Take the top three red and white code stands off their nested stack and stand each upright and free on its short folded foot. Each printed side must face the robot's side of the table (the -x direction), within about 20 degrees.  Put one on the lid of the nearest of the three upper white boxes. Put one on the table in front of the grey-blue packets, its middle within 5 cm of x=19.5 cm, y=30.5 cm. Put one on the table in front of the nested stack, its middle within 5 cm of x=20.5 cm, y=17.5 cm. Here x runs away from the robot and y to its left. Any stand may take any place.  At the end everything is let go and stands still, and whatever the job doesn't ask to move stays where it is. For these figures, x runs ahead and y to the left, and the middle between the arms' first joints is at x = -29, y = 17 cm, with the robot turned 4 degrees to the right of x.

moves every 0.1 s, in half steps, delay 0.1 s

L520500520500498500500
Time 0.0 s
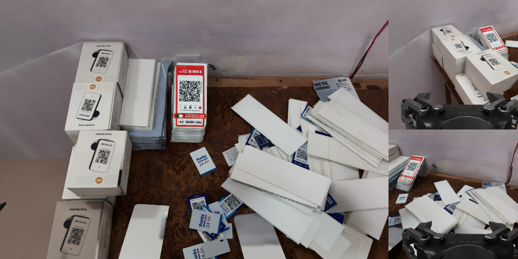C561 R612667292471559575594503534103e602637151 L388666305534558574590504456103e385636164

L542500540500496500500
L582500570502496498500e458492541
L602502590502492498500e440488565
L616510591500494500500
L616506591502494500500
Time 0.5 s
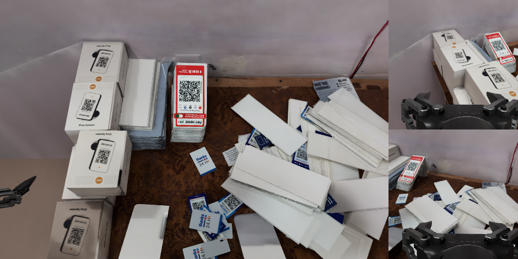C561 R612667292471559575594503534103e602637151 L405666324527557577594503465103e375633179

L612510591502494500500e421462635
L610512591502494500500e424440661
L608516589500494498500
L606516590500494500500
L598516592500492500500
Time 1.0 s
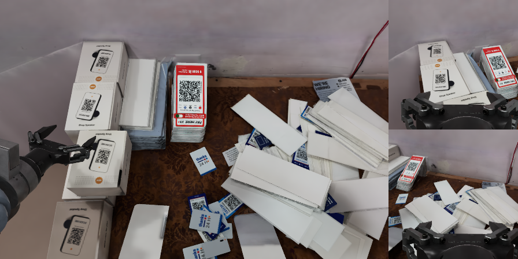C561 R612667292471559575594503534103e602637151 L433669349522556580596502473103e361620220

L598518594500492500500
L594526595500490502500
L592534593500490502500
L592538595500490500500
L589542597502490500500
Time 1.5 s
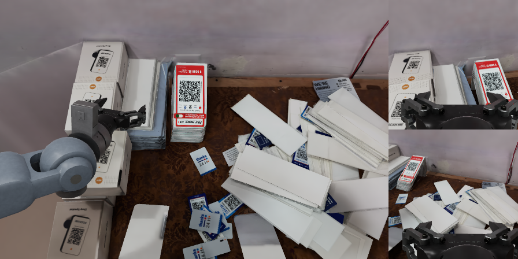C561 R612667292471559575594503534103e602637151 L460675373516555582598501481103e374603271

L586546596502490500500
L584552596500488500500
L584554596502488500500
L582556596502488500500
L569556585502488500500
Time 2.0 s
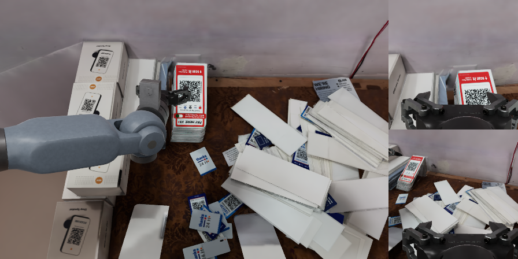C561 R612667292471559575594503534103e602637151 L485689396509554584599501489103e402608299

L558548578502490500500
L543540562500492500500
L535530551502492500500
L522522536502494500500
L514518523
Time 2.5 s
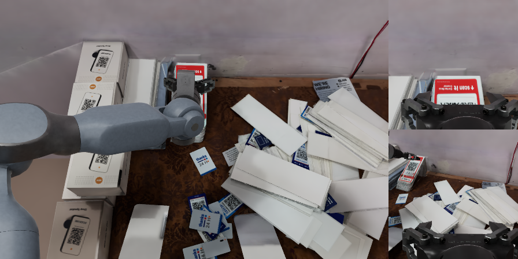C561 R612667292471559575594503534103e602637151 L498698410505553585600500494103e422617308

L501508514
L502502504
hold
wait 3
L494488519500498496500
L486474538499496494500
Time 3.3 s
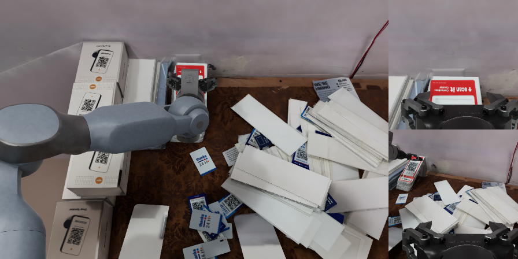C561 R612667292471559575594503534103e602637151 L498698413504553584600499495103e425619309

L485478554499494494500
L490488561502496496500
L496502543
L494512523
L497512508
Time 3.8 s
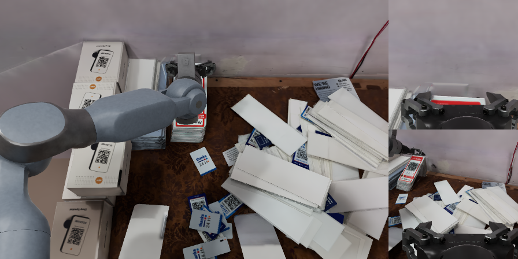C561 R612667292471559575594503534103e602637151 L497696423504553585600496498103e428620310

L500510500
L504506498
L508504497500502504500
L506502499501504506500
L502502500501504508500
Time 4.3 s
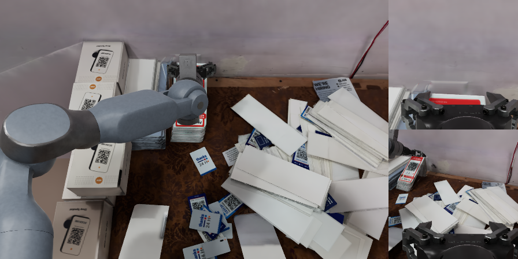C561 R612667292471559575594503534103e602637151 L498698423504553584600498497103e429621310

hold
L500496502
L498494502
L498496502
hold
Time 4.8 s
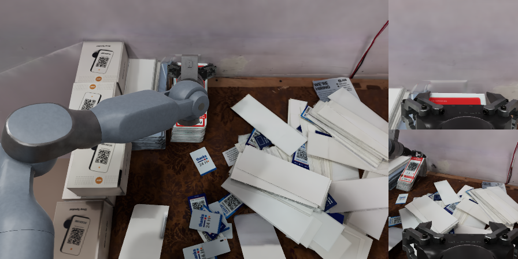C561 R612667292471559575594503534103e602637151 L498698423504553585600500496103e430620310

hold
hold
L500498500
L500496502
L500496502
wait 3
L500500500500500500476
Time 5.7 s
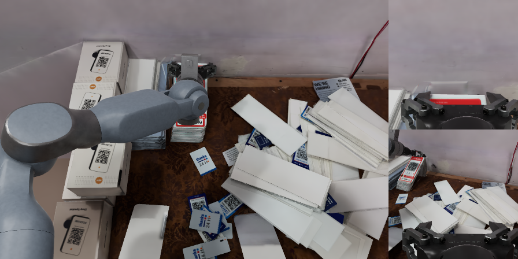C561 R612667292471559575594503534103e602637151 L498698423504553585600500496103e430620310

L500500500500500500476
L500500500500500500482
L500500500500500500482
L500500500500500500482
L500470504
L501442508
L501396508500504500490
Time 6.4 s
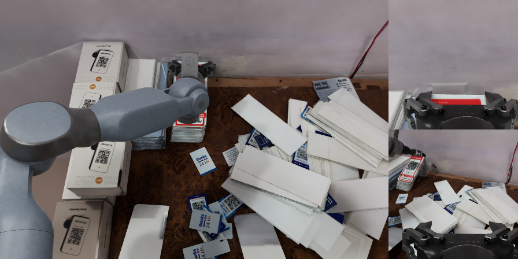C561 R612667292471559575594503534103e602637151 L498692424503553585600501495099e428616309

L500372502500506504490
L505380491504526518490
L515412474503546532490
L506456459504554542490
L513474450507560546490e453444473
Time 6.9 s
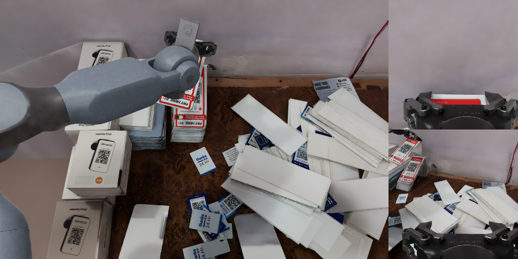C561 R612667292471559575594503534103e602637151 L500667421517553583592522467099e420599306

L512490440509560547490e459448472
L510490441511558547490
L507496433513556549490
L503498431515554549490
L500508420515552549490
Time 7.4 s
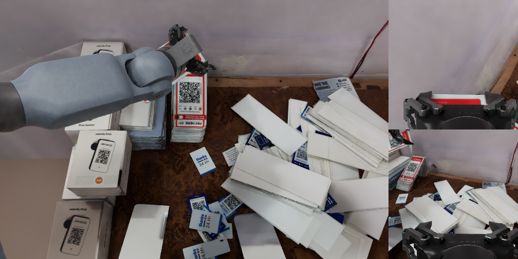C561 R612667292471559575594503534103e602637151 L503665405535556575544561434099e412583298

L497510412517552550490
L494520402517554550490
L491524398517554550490
L487530393515552551490
L489532391515552551490e504448463
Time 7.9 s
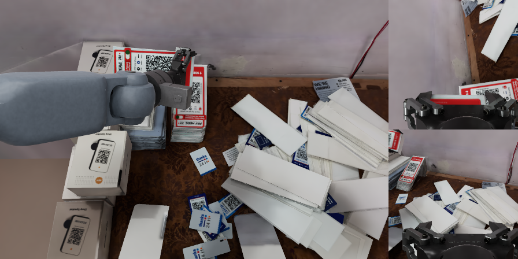C561 R612667292471559575594503534103e602637151 L500669382542562567477578442099e412567289

L485536391518554552490e511452467
L481540393517552550490
L475548396516550555490
L467554399516546557490
L453564398514542559490e559466488
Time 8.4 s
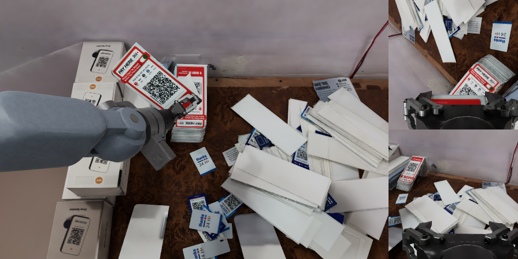C561 R612667292471559575594503534103e602637151 L495679357538571560422559479099e422555283

L443578395511538563490e562480500
L442592402504528558490
L444602405497520553490
L447618419488502543490e557562568
L457626430485486534490e531598589
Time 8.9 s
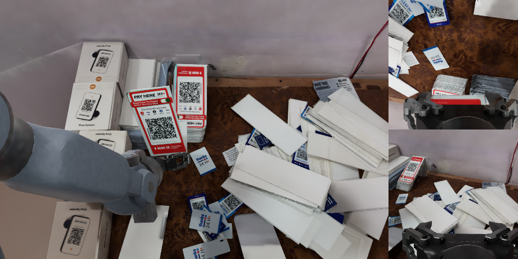C561 R612667292471559575594503534103e602637151 L480702335510582556401512500099e440556287

L475618450486476520490
L484608465487476513490
L492586485493484507490e492600555
L497572490496492502490e469592545
L497552494496494500490
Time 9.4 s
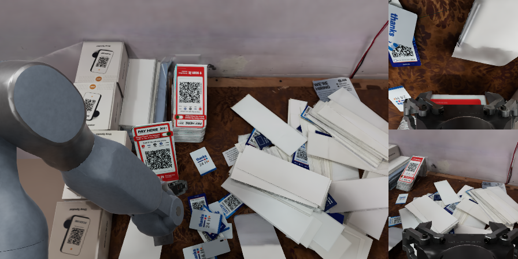C561 R612667292471559575594503534103e602637151 L475727327491587549401500483099e444578303

L502538496
L500522500e469538513
L500514498e457538511
L498508496
L502504498
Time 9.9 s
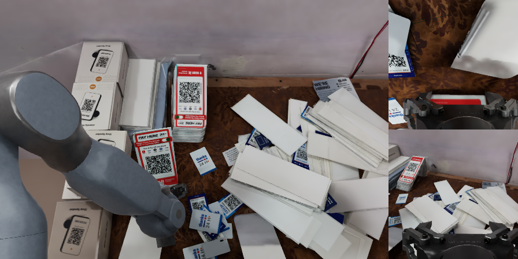C561 R612667292471559575594503534103e602637151 L475732327491587548402499482099e439588307

hold
hold
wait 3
L500500498500500500514
L500500500500500500505
hold
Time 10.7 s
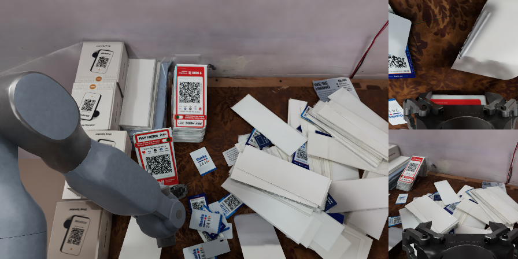C561 R612667292471559575594503534103e602637151 L475733327491587548402499482101e438589307

hold
hold
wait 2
L501490490
L502480480
L505452475502502498500e431502491
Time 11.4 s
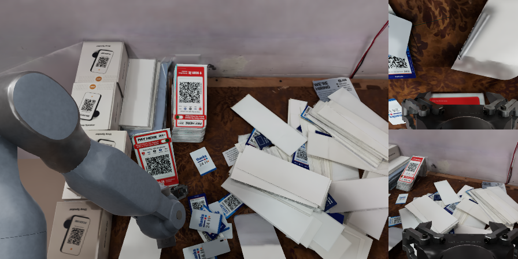C561 R612667292471559575594503534103e602637151 L475731325491587548402499482102e434586305

L508430477e420488484
L512402483501512490500e425436457
L520368502507528485500
L520358514509526475500
L524362514509524469500
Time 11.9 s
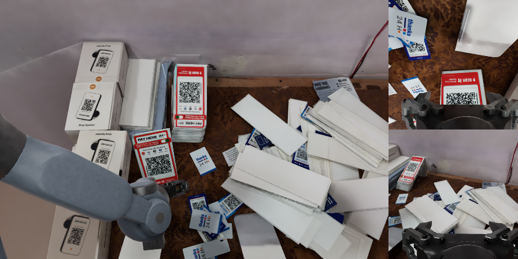C561 R612667292471559575594503534103e602637151 L479704325508585552401511497102e412576294

L530370533506506461500e356482388
L541378550501492456500e378520410
L552392575495478448500
L554400593490470445500
L547428602486460443500
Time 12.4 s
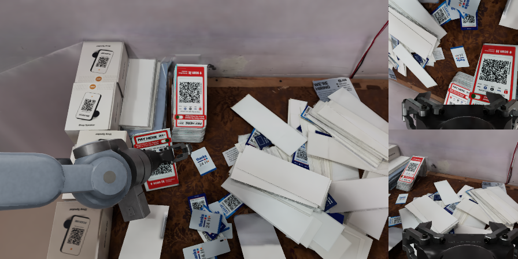C561 R612667292471559575594503534103e602637151 L491674338538576553415551488102e386576275

L541450600482454444500
L530480591480450446500
L521496588481448448500
L516514579479448450500
L516514581479448450500
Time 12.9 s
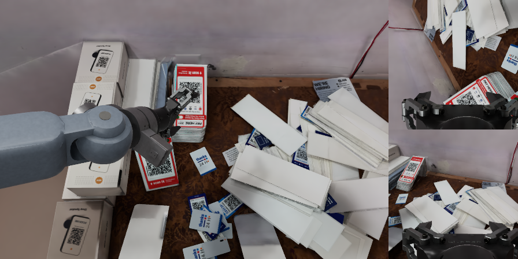C561 R612667292471559575594503534103e602637151 L499668362548563561465577447102e384591281

L516518577479450450500
L516520577481450448500
L512526577481448448500
L510530575479448450500e532562535
L508532574477448450500e540550534
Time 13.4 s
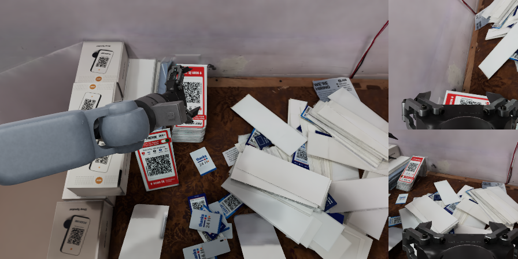C561 R612667292471559575594503534103e602637151 L502673381545554572533565431102e389612290

L504528574479448452500
L495540571479446454500
L493550565479444454500e551552531
L490562559482442458500e562544534
L484564560486438461500
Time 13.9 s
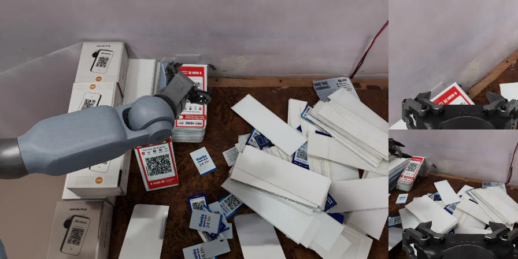C561 R612667292471559575594503534103e602637151 L501683399528551581585527454102e401626298

L485566546489444467500
L484562538491452473500e563530524
L487546528494464479500e550502521
L486530524499474488500
L490516517499482492500
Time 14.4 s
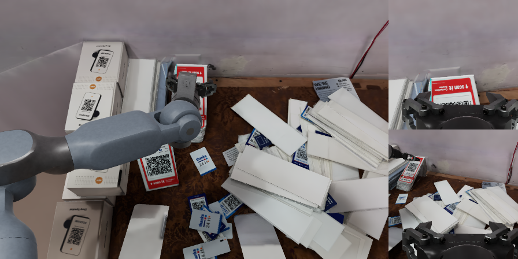C561 R612667292471559575594503534103e602637151 L497696408507552585600503491102e414634303

L499516506497490494500e521482512
L500506504e513474511
L502494504
L502496502
hold
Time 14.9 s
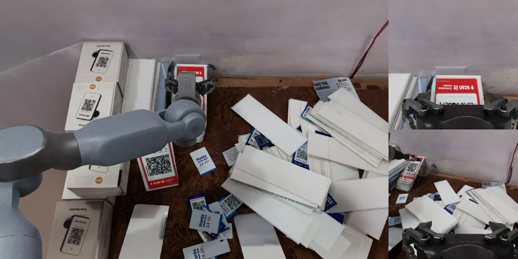C561 R612667292471559575594503534103e602637151 L496698409504553585600500495102e417633305

L504498500
L504498500
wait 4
L499492528500498498500
L496484557499494494500
L493486569501494494500
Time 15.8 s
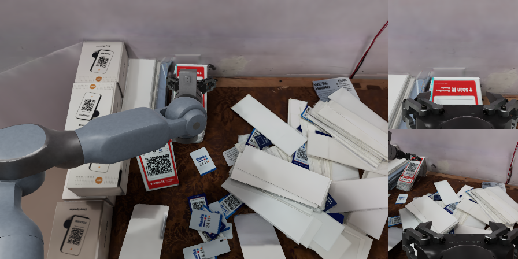C561 R612667292471559575594503534103e602637151 L497697414504553584600498496102e420632306

L492496563502496496500e534476515
L492506541e528472513
L491502527
L495508509
L500512498
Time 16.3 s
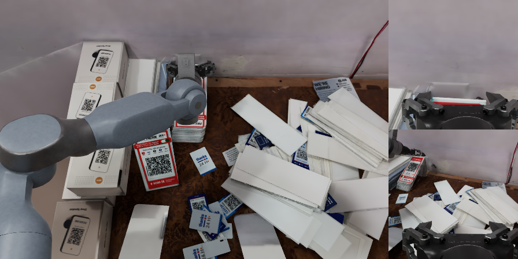C561 R612667292471559575594503534103e602637151 L497697423504553585600496498102e426628308

L506512495
L510508495498502504500e515480507
L506504497499504506500e515474507
L502496502503506508500
hold
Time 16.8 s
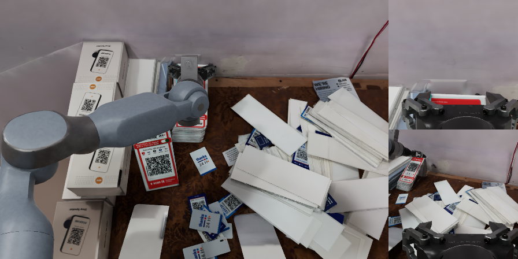C561 R612667292471559575594503534103e602637151 L498698423504553585600499496102e427626309

hold
hold
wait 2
L500502498498498498500
L502502498500496496500
hold
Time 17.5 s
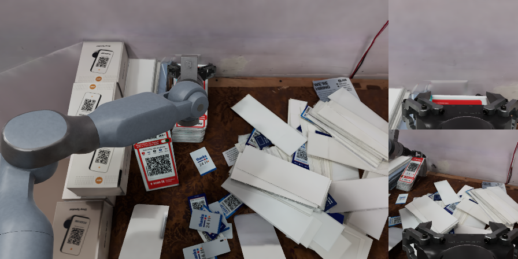C561 R612667292471559575594503534103e602637151 L497698423503553585600499497102e428625309

L506502499
L504502500498502502500e508486503
L502504498498504504500e508482503
L500500500
hold
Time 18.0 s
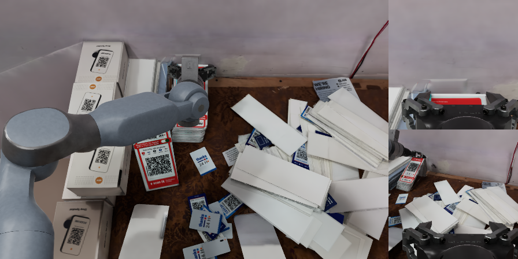C561 R612667292471559575594503534103e602637151 L498700422504553584600501495102e428624309

L504496502
hold
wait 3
L500496502
L500494504
L500496502
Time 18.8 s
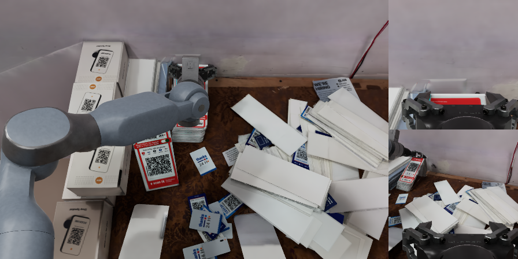C561 R612667292471559575594503534103e602637151 L498699423504553584600500495102e429624309

hold
hold
hold
L498502500500500500477
L498502500500500500477
L498500500500500500482
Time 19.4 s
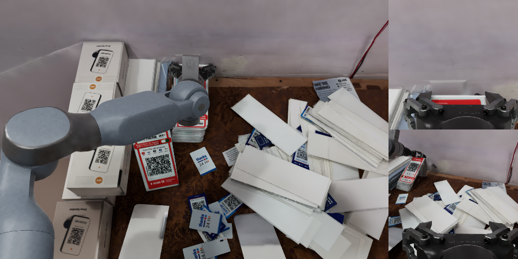C561 R612667292471559575594503534103e602637151 L499699423504553585600500495099e428622309

L500500500500500500481
L500500500500500500481
L498472504
L499444508
L501396508502502502490
L502368504502504504490
L511380491504526518490
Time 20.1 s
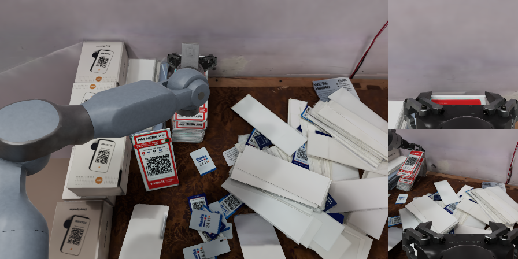C561 R612667292471559575594503534103e602637151 L498681424504553584600502494099e425614309

L520408478503546532490
L518452462504554542490
L525468453509558545490
L524488443509558547490
L522488441511558545490
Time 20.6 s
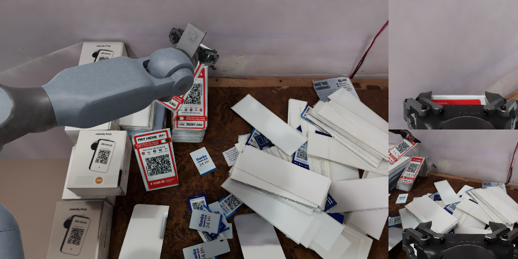C561 R612667292471559575594503534103e602637151 L505667415525554580577538450099e417595304

L516490438513556547490
L509496435515554549490
L508502425517552550490
L505506417519552550490
L508514407517552550490
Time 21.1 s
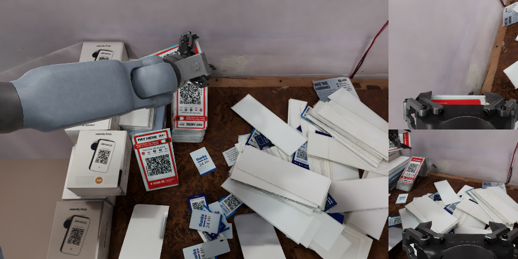C561 R612667292471559575594503534103e602637151 L508666397539558572520571433099e415579297

L506518403517552550490
L510522398517554550490
L503526397517552550490
L503530397517552550490e527448471
L501534397518552552490e530456475
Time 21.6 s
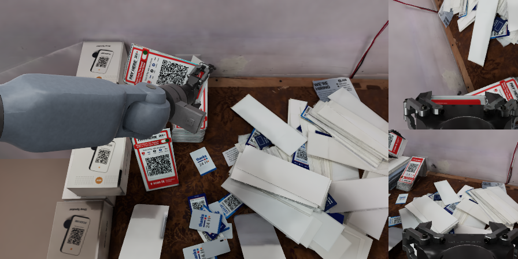C561 R612667292471559575594503534103e602637151 L510672372542565563454575453099e421563290

L498540402518548554490
L498544404518548556490
L492560402516542561490e578470492
L484572401515536563490e585490503
L487592399504532560490
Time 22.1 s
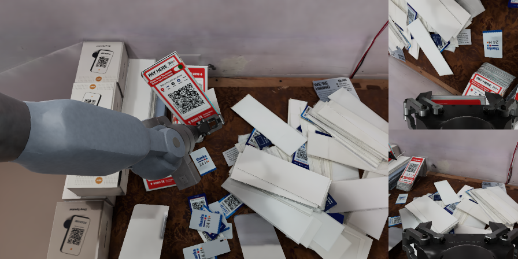C561 R612667292471559575594503534103e602637151 L507685348528575560409541491099e437557288

L486606405498526557490
L488616425493516545490e536592575
L493628434487506533490e504634596
L497618454488498521490
L501606468489494513490
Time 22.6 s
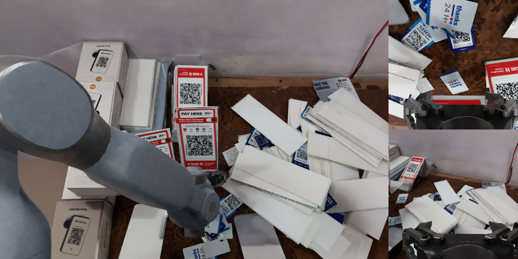C561 R612667292471559575594503534103e602637151 L503715329503585552400503502099e451574300

L503584486493496507490e496602543
L503570492e491586531
L502548500
L500536500
L502520504e477542510
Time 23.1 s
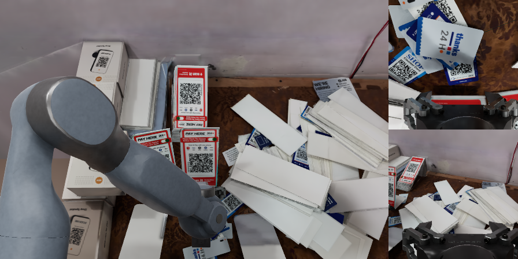C561 R612667292471559575594503534103e602637151 L503731327500587549400500500099e450593309

L502512500e467544511
L500508498
L502504500
hold
hold
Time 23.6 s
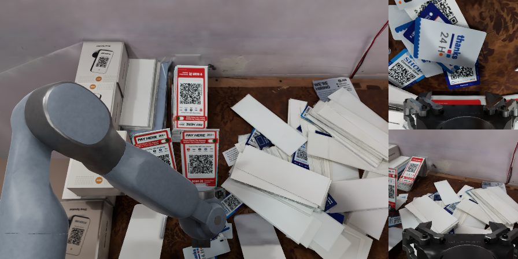C561 R612667292471559575594503534103e602637151 L504733327500587549400500500099e447598310

hold
L502500500500500500514
L502500500500500500505
hold
hold
hold
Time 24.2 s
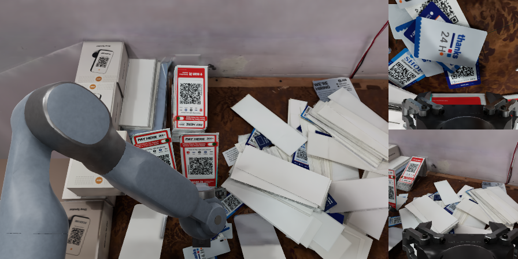C561 R612667292471559575594503534103e602637151 L504733327500587549400500500102e447598310

hold
hold
L499490490
L500478480
L500450476e464490498
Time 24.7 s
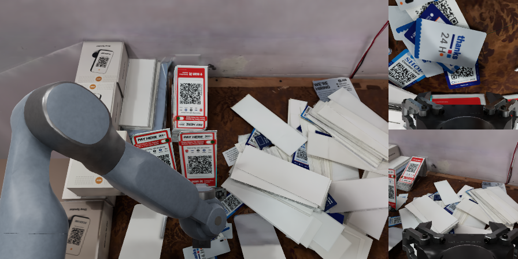C561 R612667292471559575594503534103e602637151 L504731326500587549400500500102e444596309

L500430476e447484495
L501398488503504490500
L502370502506508481500
L495358515507506473500e361442454
L497360514505504469500e345464442
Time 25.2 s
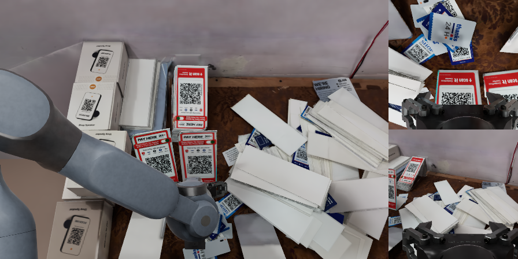C561 R612667292471559575594503534103e602637151 L504703326511584552401512503102e425587303

L499368528502494462500
L509368543499486456500
L505380566495478450500
L509386584492474445500
L502416596484462443500
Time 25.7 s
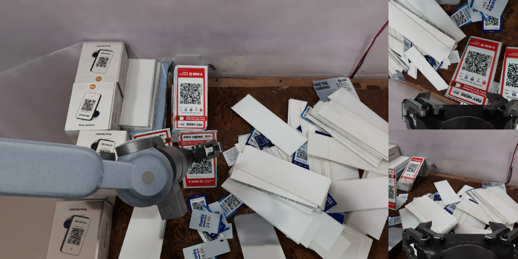C561 R612667292471559575594503534103e602637151 L505671339538576553415551489102e393588288

L500442597480454442500
L496476593480450446500
L495496585479448448500
L496512577477446448500
L492512579479446450500
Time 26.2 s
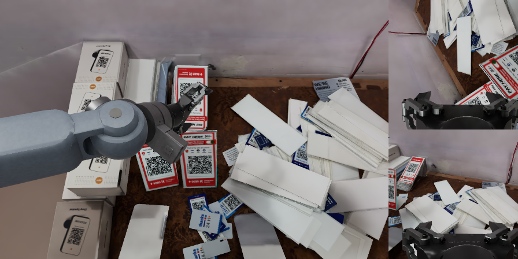C561 R612667292471559575594503534103e602637151 L505664361548564560464577447102e384603285

L494520575479448450500
L494520577481448448500
L495526573479448448500
L494528575479448450500e526542521
L492528575479448452500
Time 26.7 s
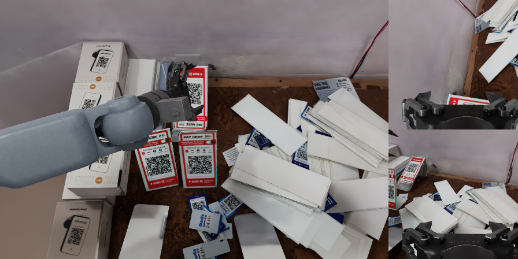C561 R612667292471559575594503534103e602637151 L504668381545553572532566431102e388621290

L494536573477448450500
L491548569477446452500e544566522
L487558566479444454500e553554525
L482570562484440459500
L482584556484438459500
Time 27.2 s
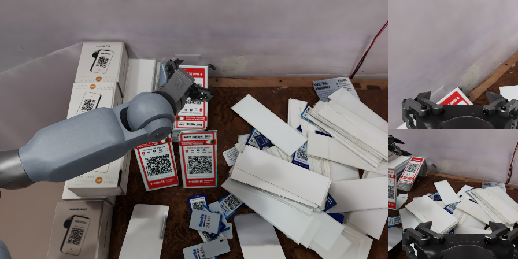C561 R612667292471559575594503534103e602637151 L501680399528550582585528454102e400637295

L484586544486446465500e567534523
L480574540491452473500e561508528
L483552532494464483500
L488538521497472488500
L489528513497482492500
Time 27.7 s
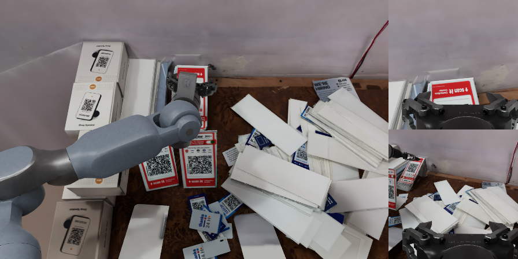C561 R612667292471559575594503534103e602637151 L498696408507552585600502490102e413645300

L495522507498490496500e516478514
L494510505500494498500e507474513
L500496504
hold
hold
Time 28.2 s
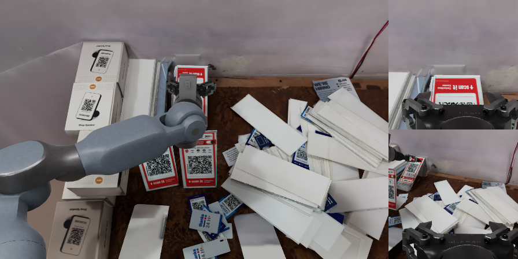C561 R612667292471559575594503534103e602637151 L497699408504553585600500495102e417643302

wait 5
L497492528500498496500
L496482559499494494500
L491484569499494494500e533462523
L494496563e533458523
L488502543
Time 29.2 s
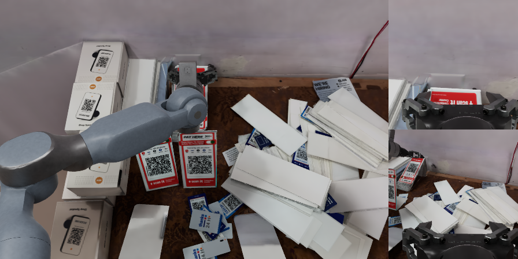C561 R612667292471559575594503534103e602637151 L498697420505553584600496497102e422639305

L492508523
L499512506e511476509
L500512500e509470509
L504500500
L510500499500502504500
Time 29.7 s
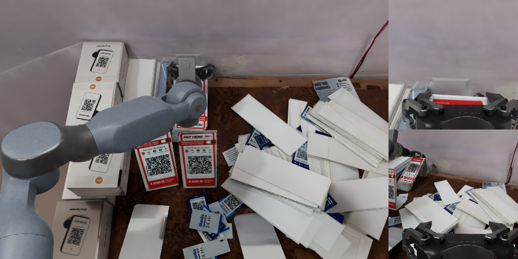C561 R612667292471559575594503534103e602637151 L497699422504553585600496498102e425633307

L508502497501504506500
L502502498501504508500e509470509
Le507472507
hold
hold
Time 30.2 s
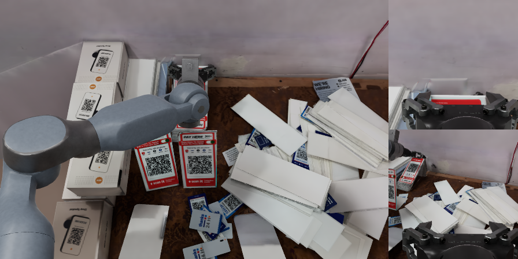C561 R612667292471559575594503534103e602637151 L498700422503553585600500496102e427630308

hold
hold
L502500500500500500477
L502500500500500500477
L502502500500500500481
L502502500500500500481
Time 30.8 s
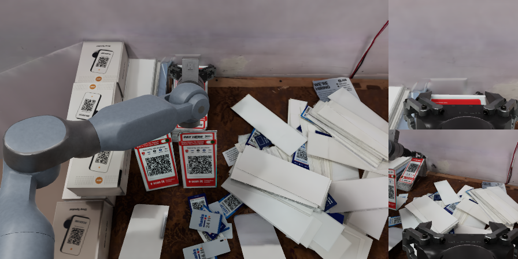C561 R612667292471559575594503534103e602637151 L498699422503553585600500496099e427629308

L500500500500500500482
L498470504
L499440508
L501390508500504502490
L500362504500508504490
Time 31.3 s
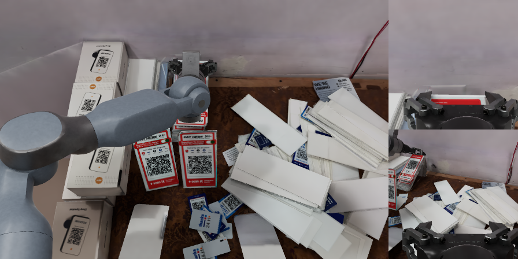C561 R612667292471559575594503534103e602637151 L498689423504554584600502494099e424623308

L501364490504530520490
L503388472506552536490
L497424454507560544490
L498444444511562545490
L497464434513560547490
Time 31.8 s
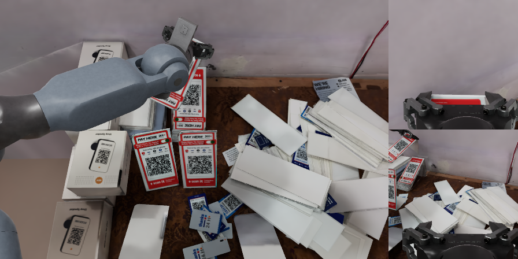C561 R612667292471559575594503534103e602637151 L499663416524553581583533454099e411601302

L493470432513558549490e459406456
L490474427516556553490e473398453
L480472426520554556490
L471480419516552557490
L465482417514550557490
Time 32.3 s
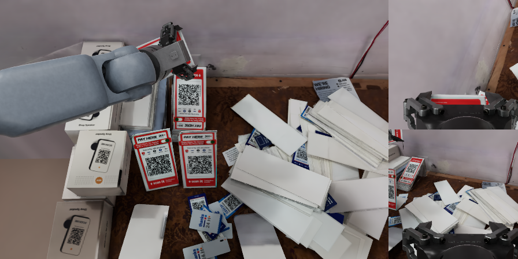C561 R612667292471559575594503534103e602637151 L496657397537558573524569432099e401579290

L455482416514552557490
L451484415514552557490
L441488414514552555490
L440490410512554555490
L428498405514550557490
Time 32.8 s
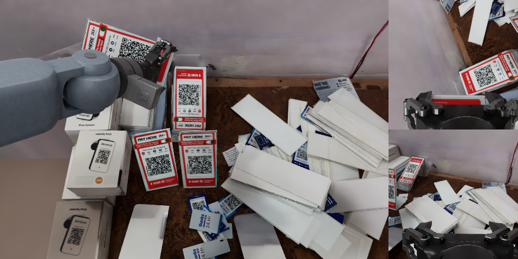C561 R612667292471559575594503534103e602637151 L483654374537570562452571448099e396561271

L423502401516550557490
L414520392512544553490
L405526395509536551490
L402538393503528550490e465492417
L405544397501524548490e468500425
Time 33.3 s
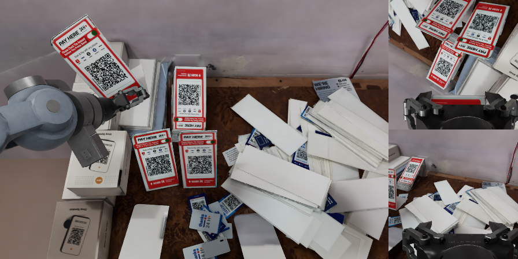C561 R612667292471559575594503534103e602637151 L458659349521579558409538481099e391552251

L413558398496524543490
L417568400492524543490
L433576416490518535490
L451580431489512525490
L469576455491508515490e496514537
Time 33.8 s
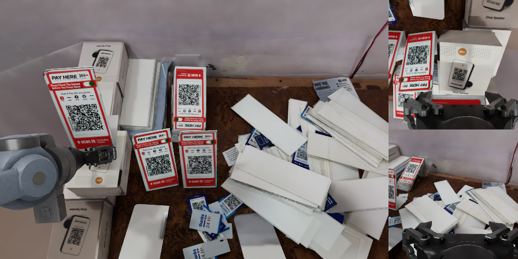C561 R612667292471559575594503534103e602637151 L438676328502585552400503499099e388551243

L483570470493504509490e493522547
L494552484
L501538492
L502522498
L500514500
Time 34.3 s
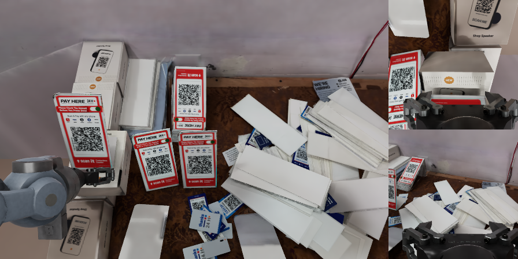C561 R612667292471559575594503534103e602637151 L436688324499587549400499500099e388554251

L500506502
hold
hold
hold
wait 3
L502500500500500500514
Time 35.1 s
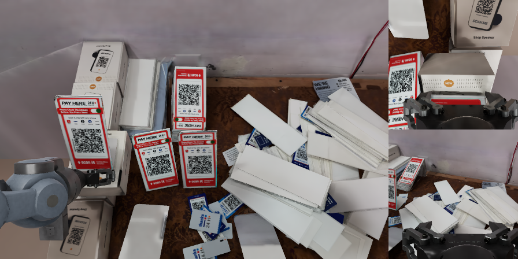C561 R612667292471559575594503534103e602637151 L436689324499587549400499500099e388554252

L502500500500500500505
hold
hold
hold
hold
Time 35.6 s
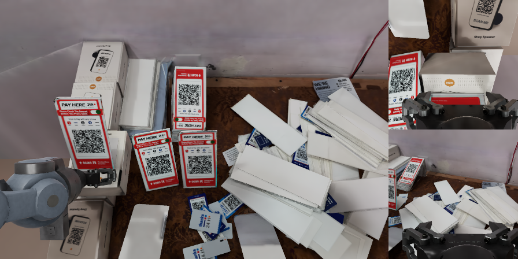C561 R612667292471559575594503534103e602637151 L436689324500587549400499500102e388554250

hold
L499492492
L499482486496500498500
L501462474490500499500
L502444466488500499500
L501446472490502501500
L500458478492500501500
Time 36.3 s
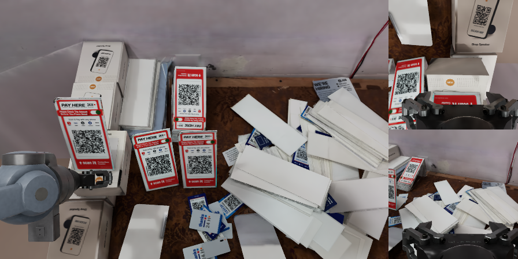C561 R612667292471559575594503534103e602637151 L437680317500591541400500501102e388550241

L497476488
L498490500e495502488
hold
hold
hold
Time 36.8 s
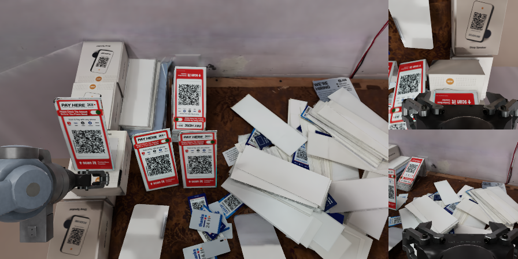C561 R612667292471559575594503534103e602637151 L436677316500592540400500500102e389549236

hold
hold
hold
hold
hold
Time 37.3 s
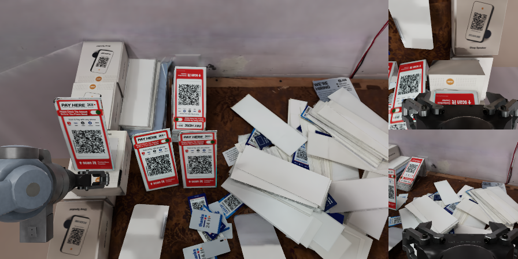C561 R612667292471559575594503534103e602637151 L436677316500592539400500500102e389549236

hold
hold
hold
hold
hold
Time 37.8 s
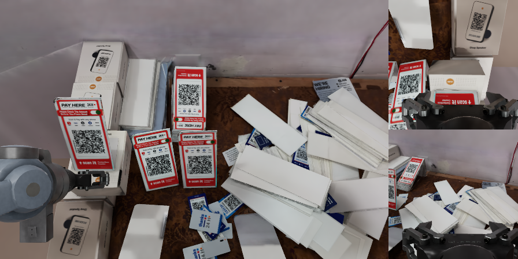C561 R612667292471559575594503534103e602637151 L436677316500592539400500500102e389549236

hold
hold
hold
hold
hold
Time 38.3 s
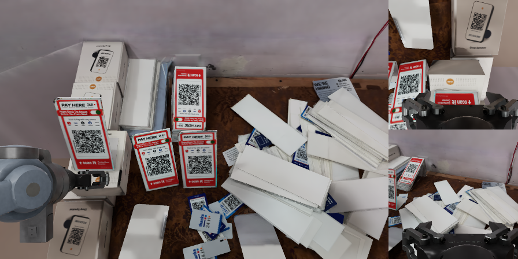C561 R612667292471559575594503534103e602637151 L436677316500592539400500500102e389549236

done
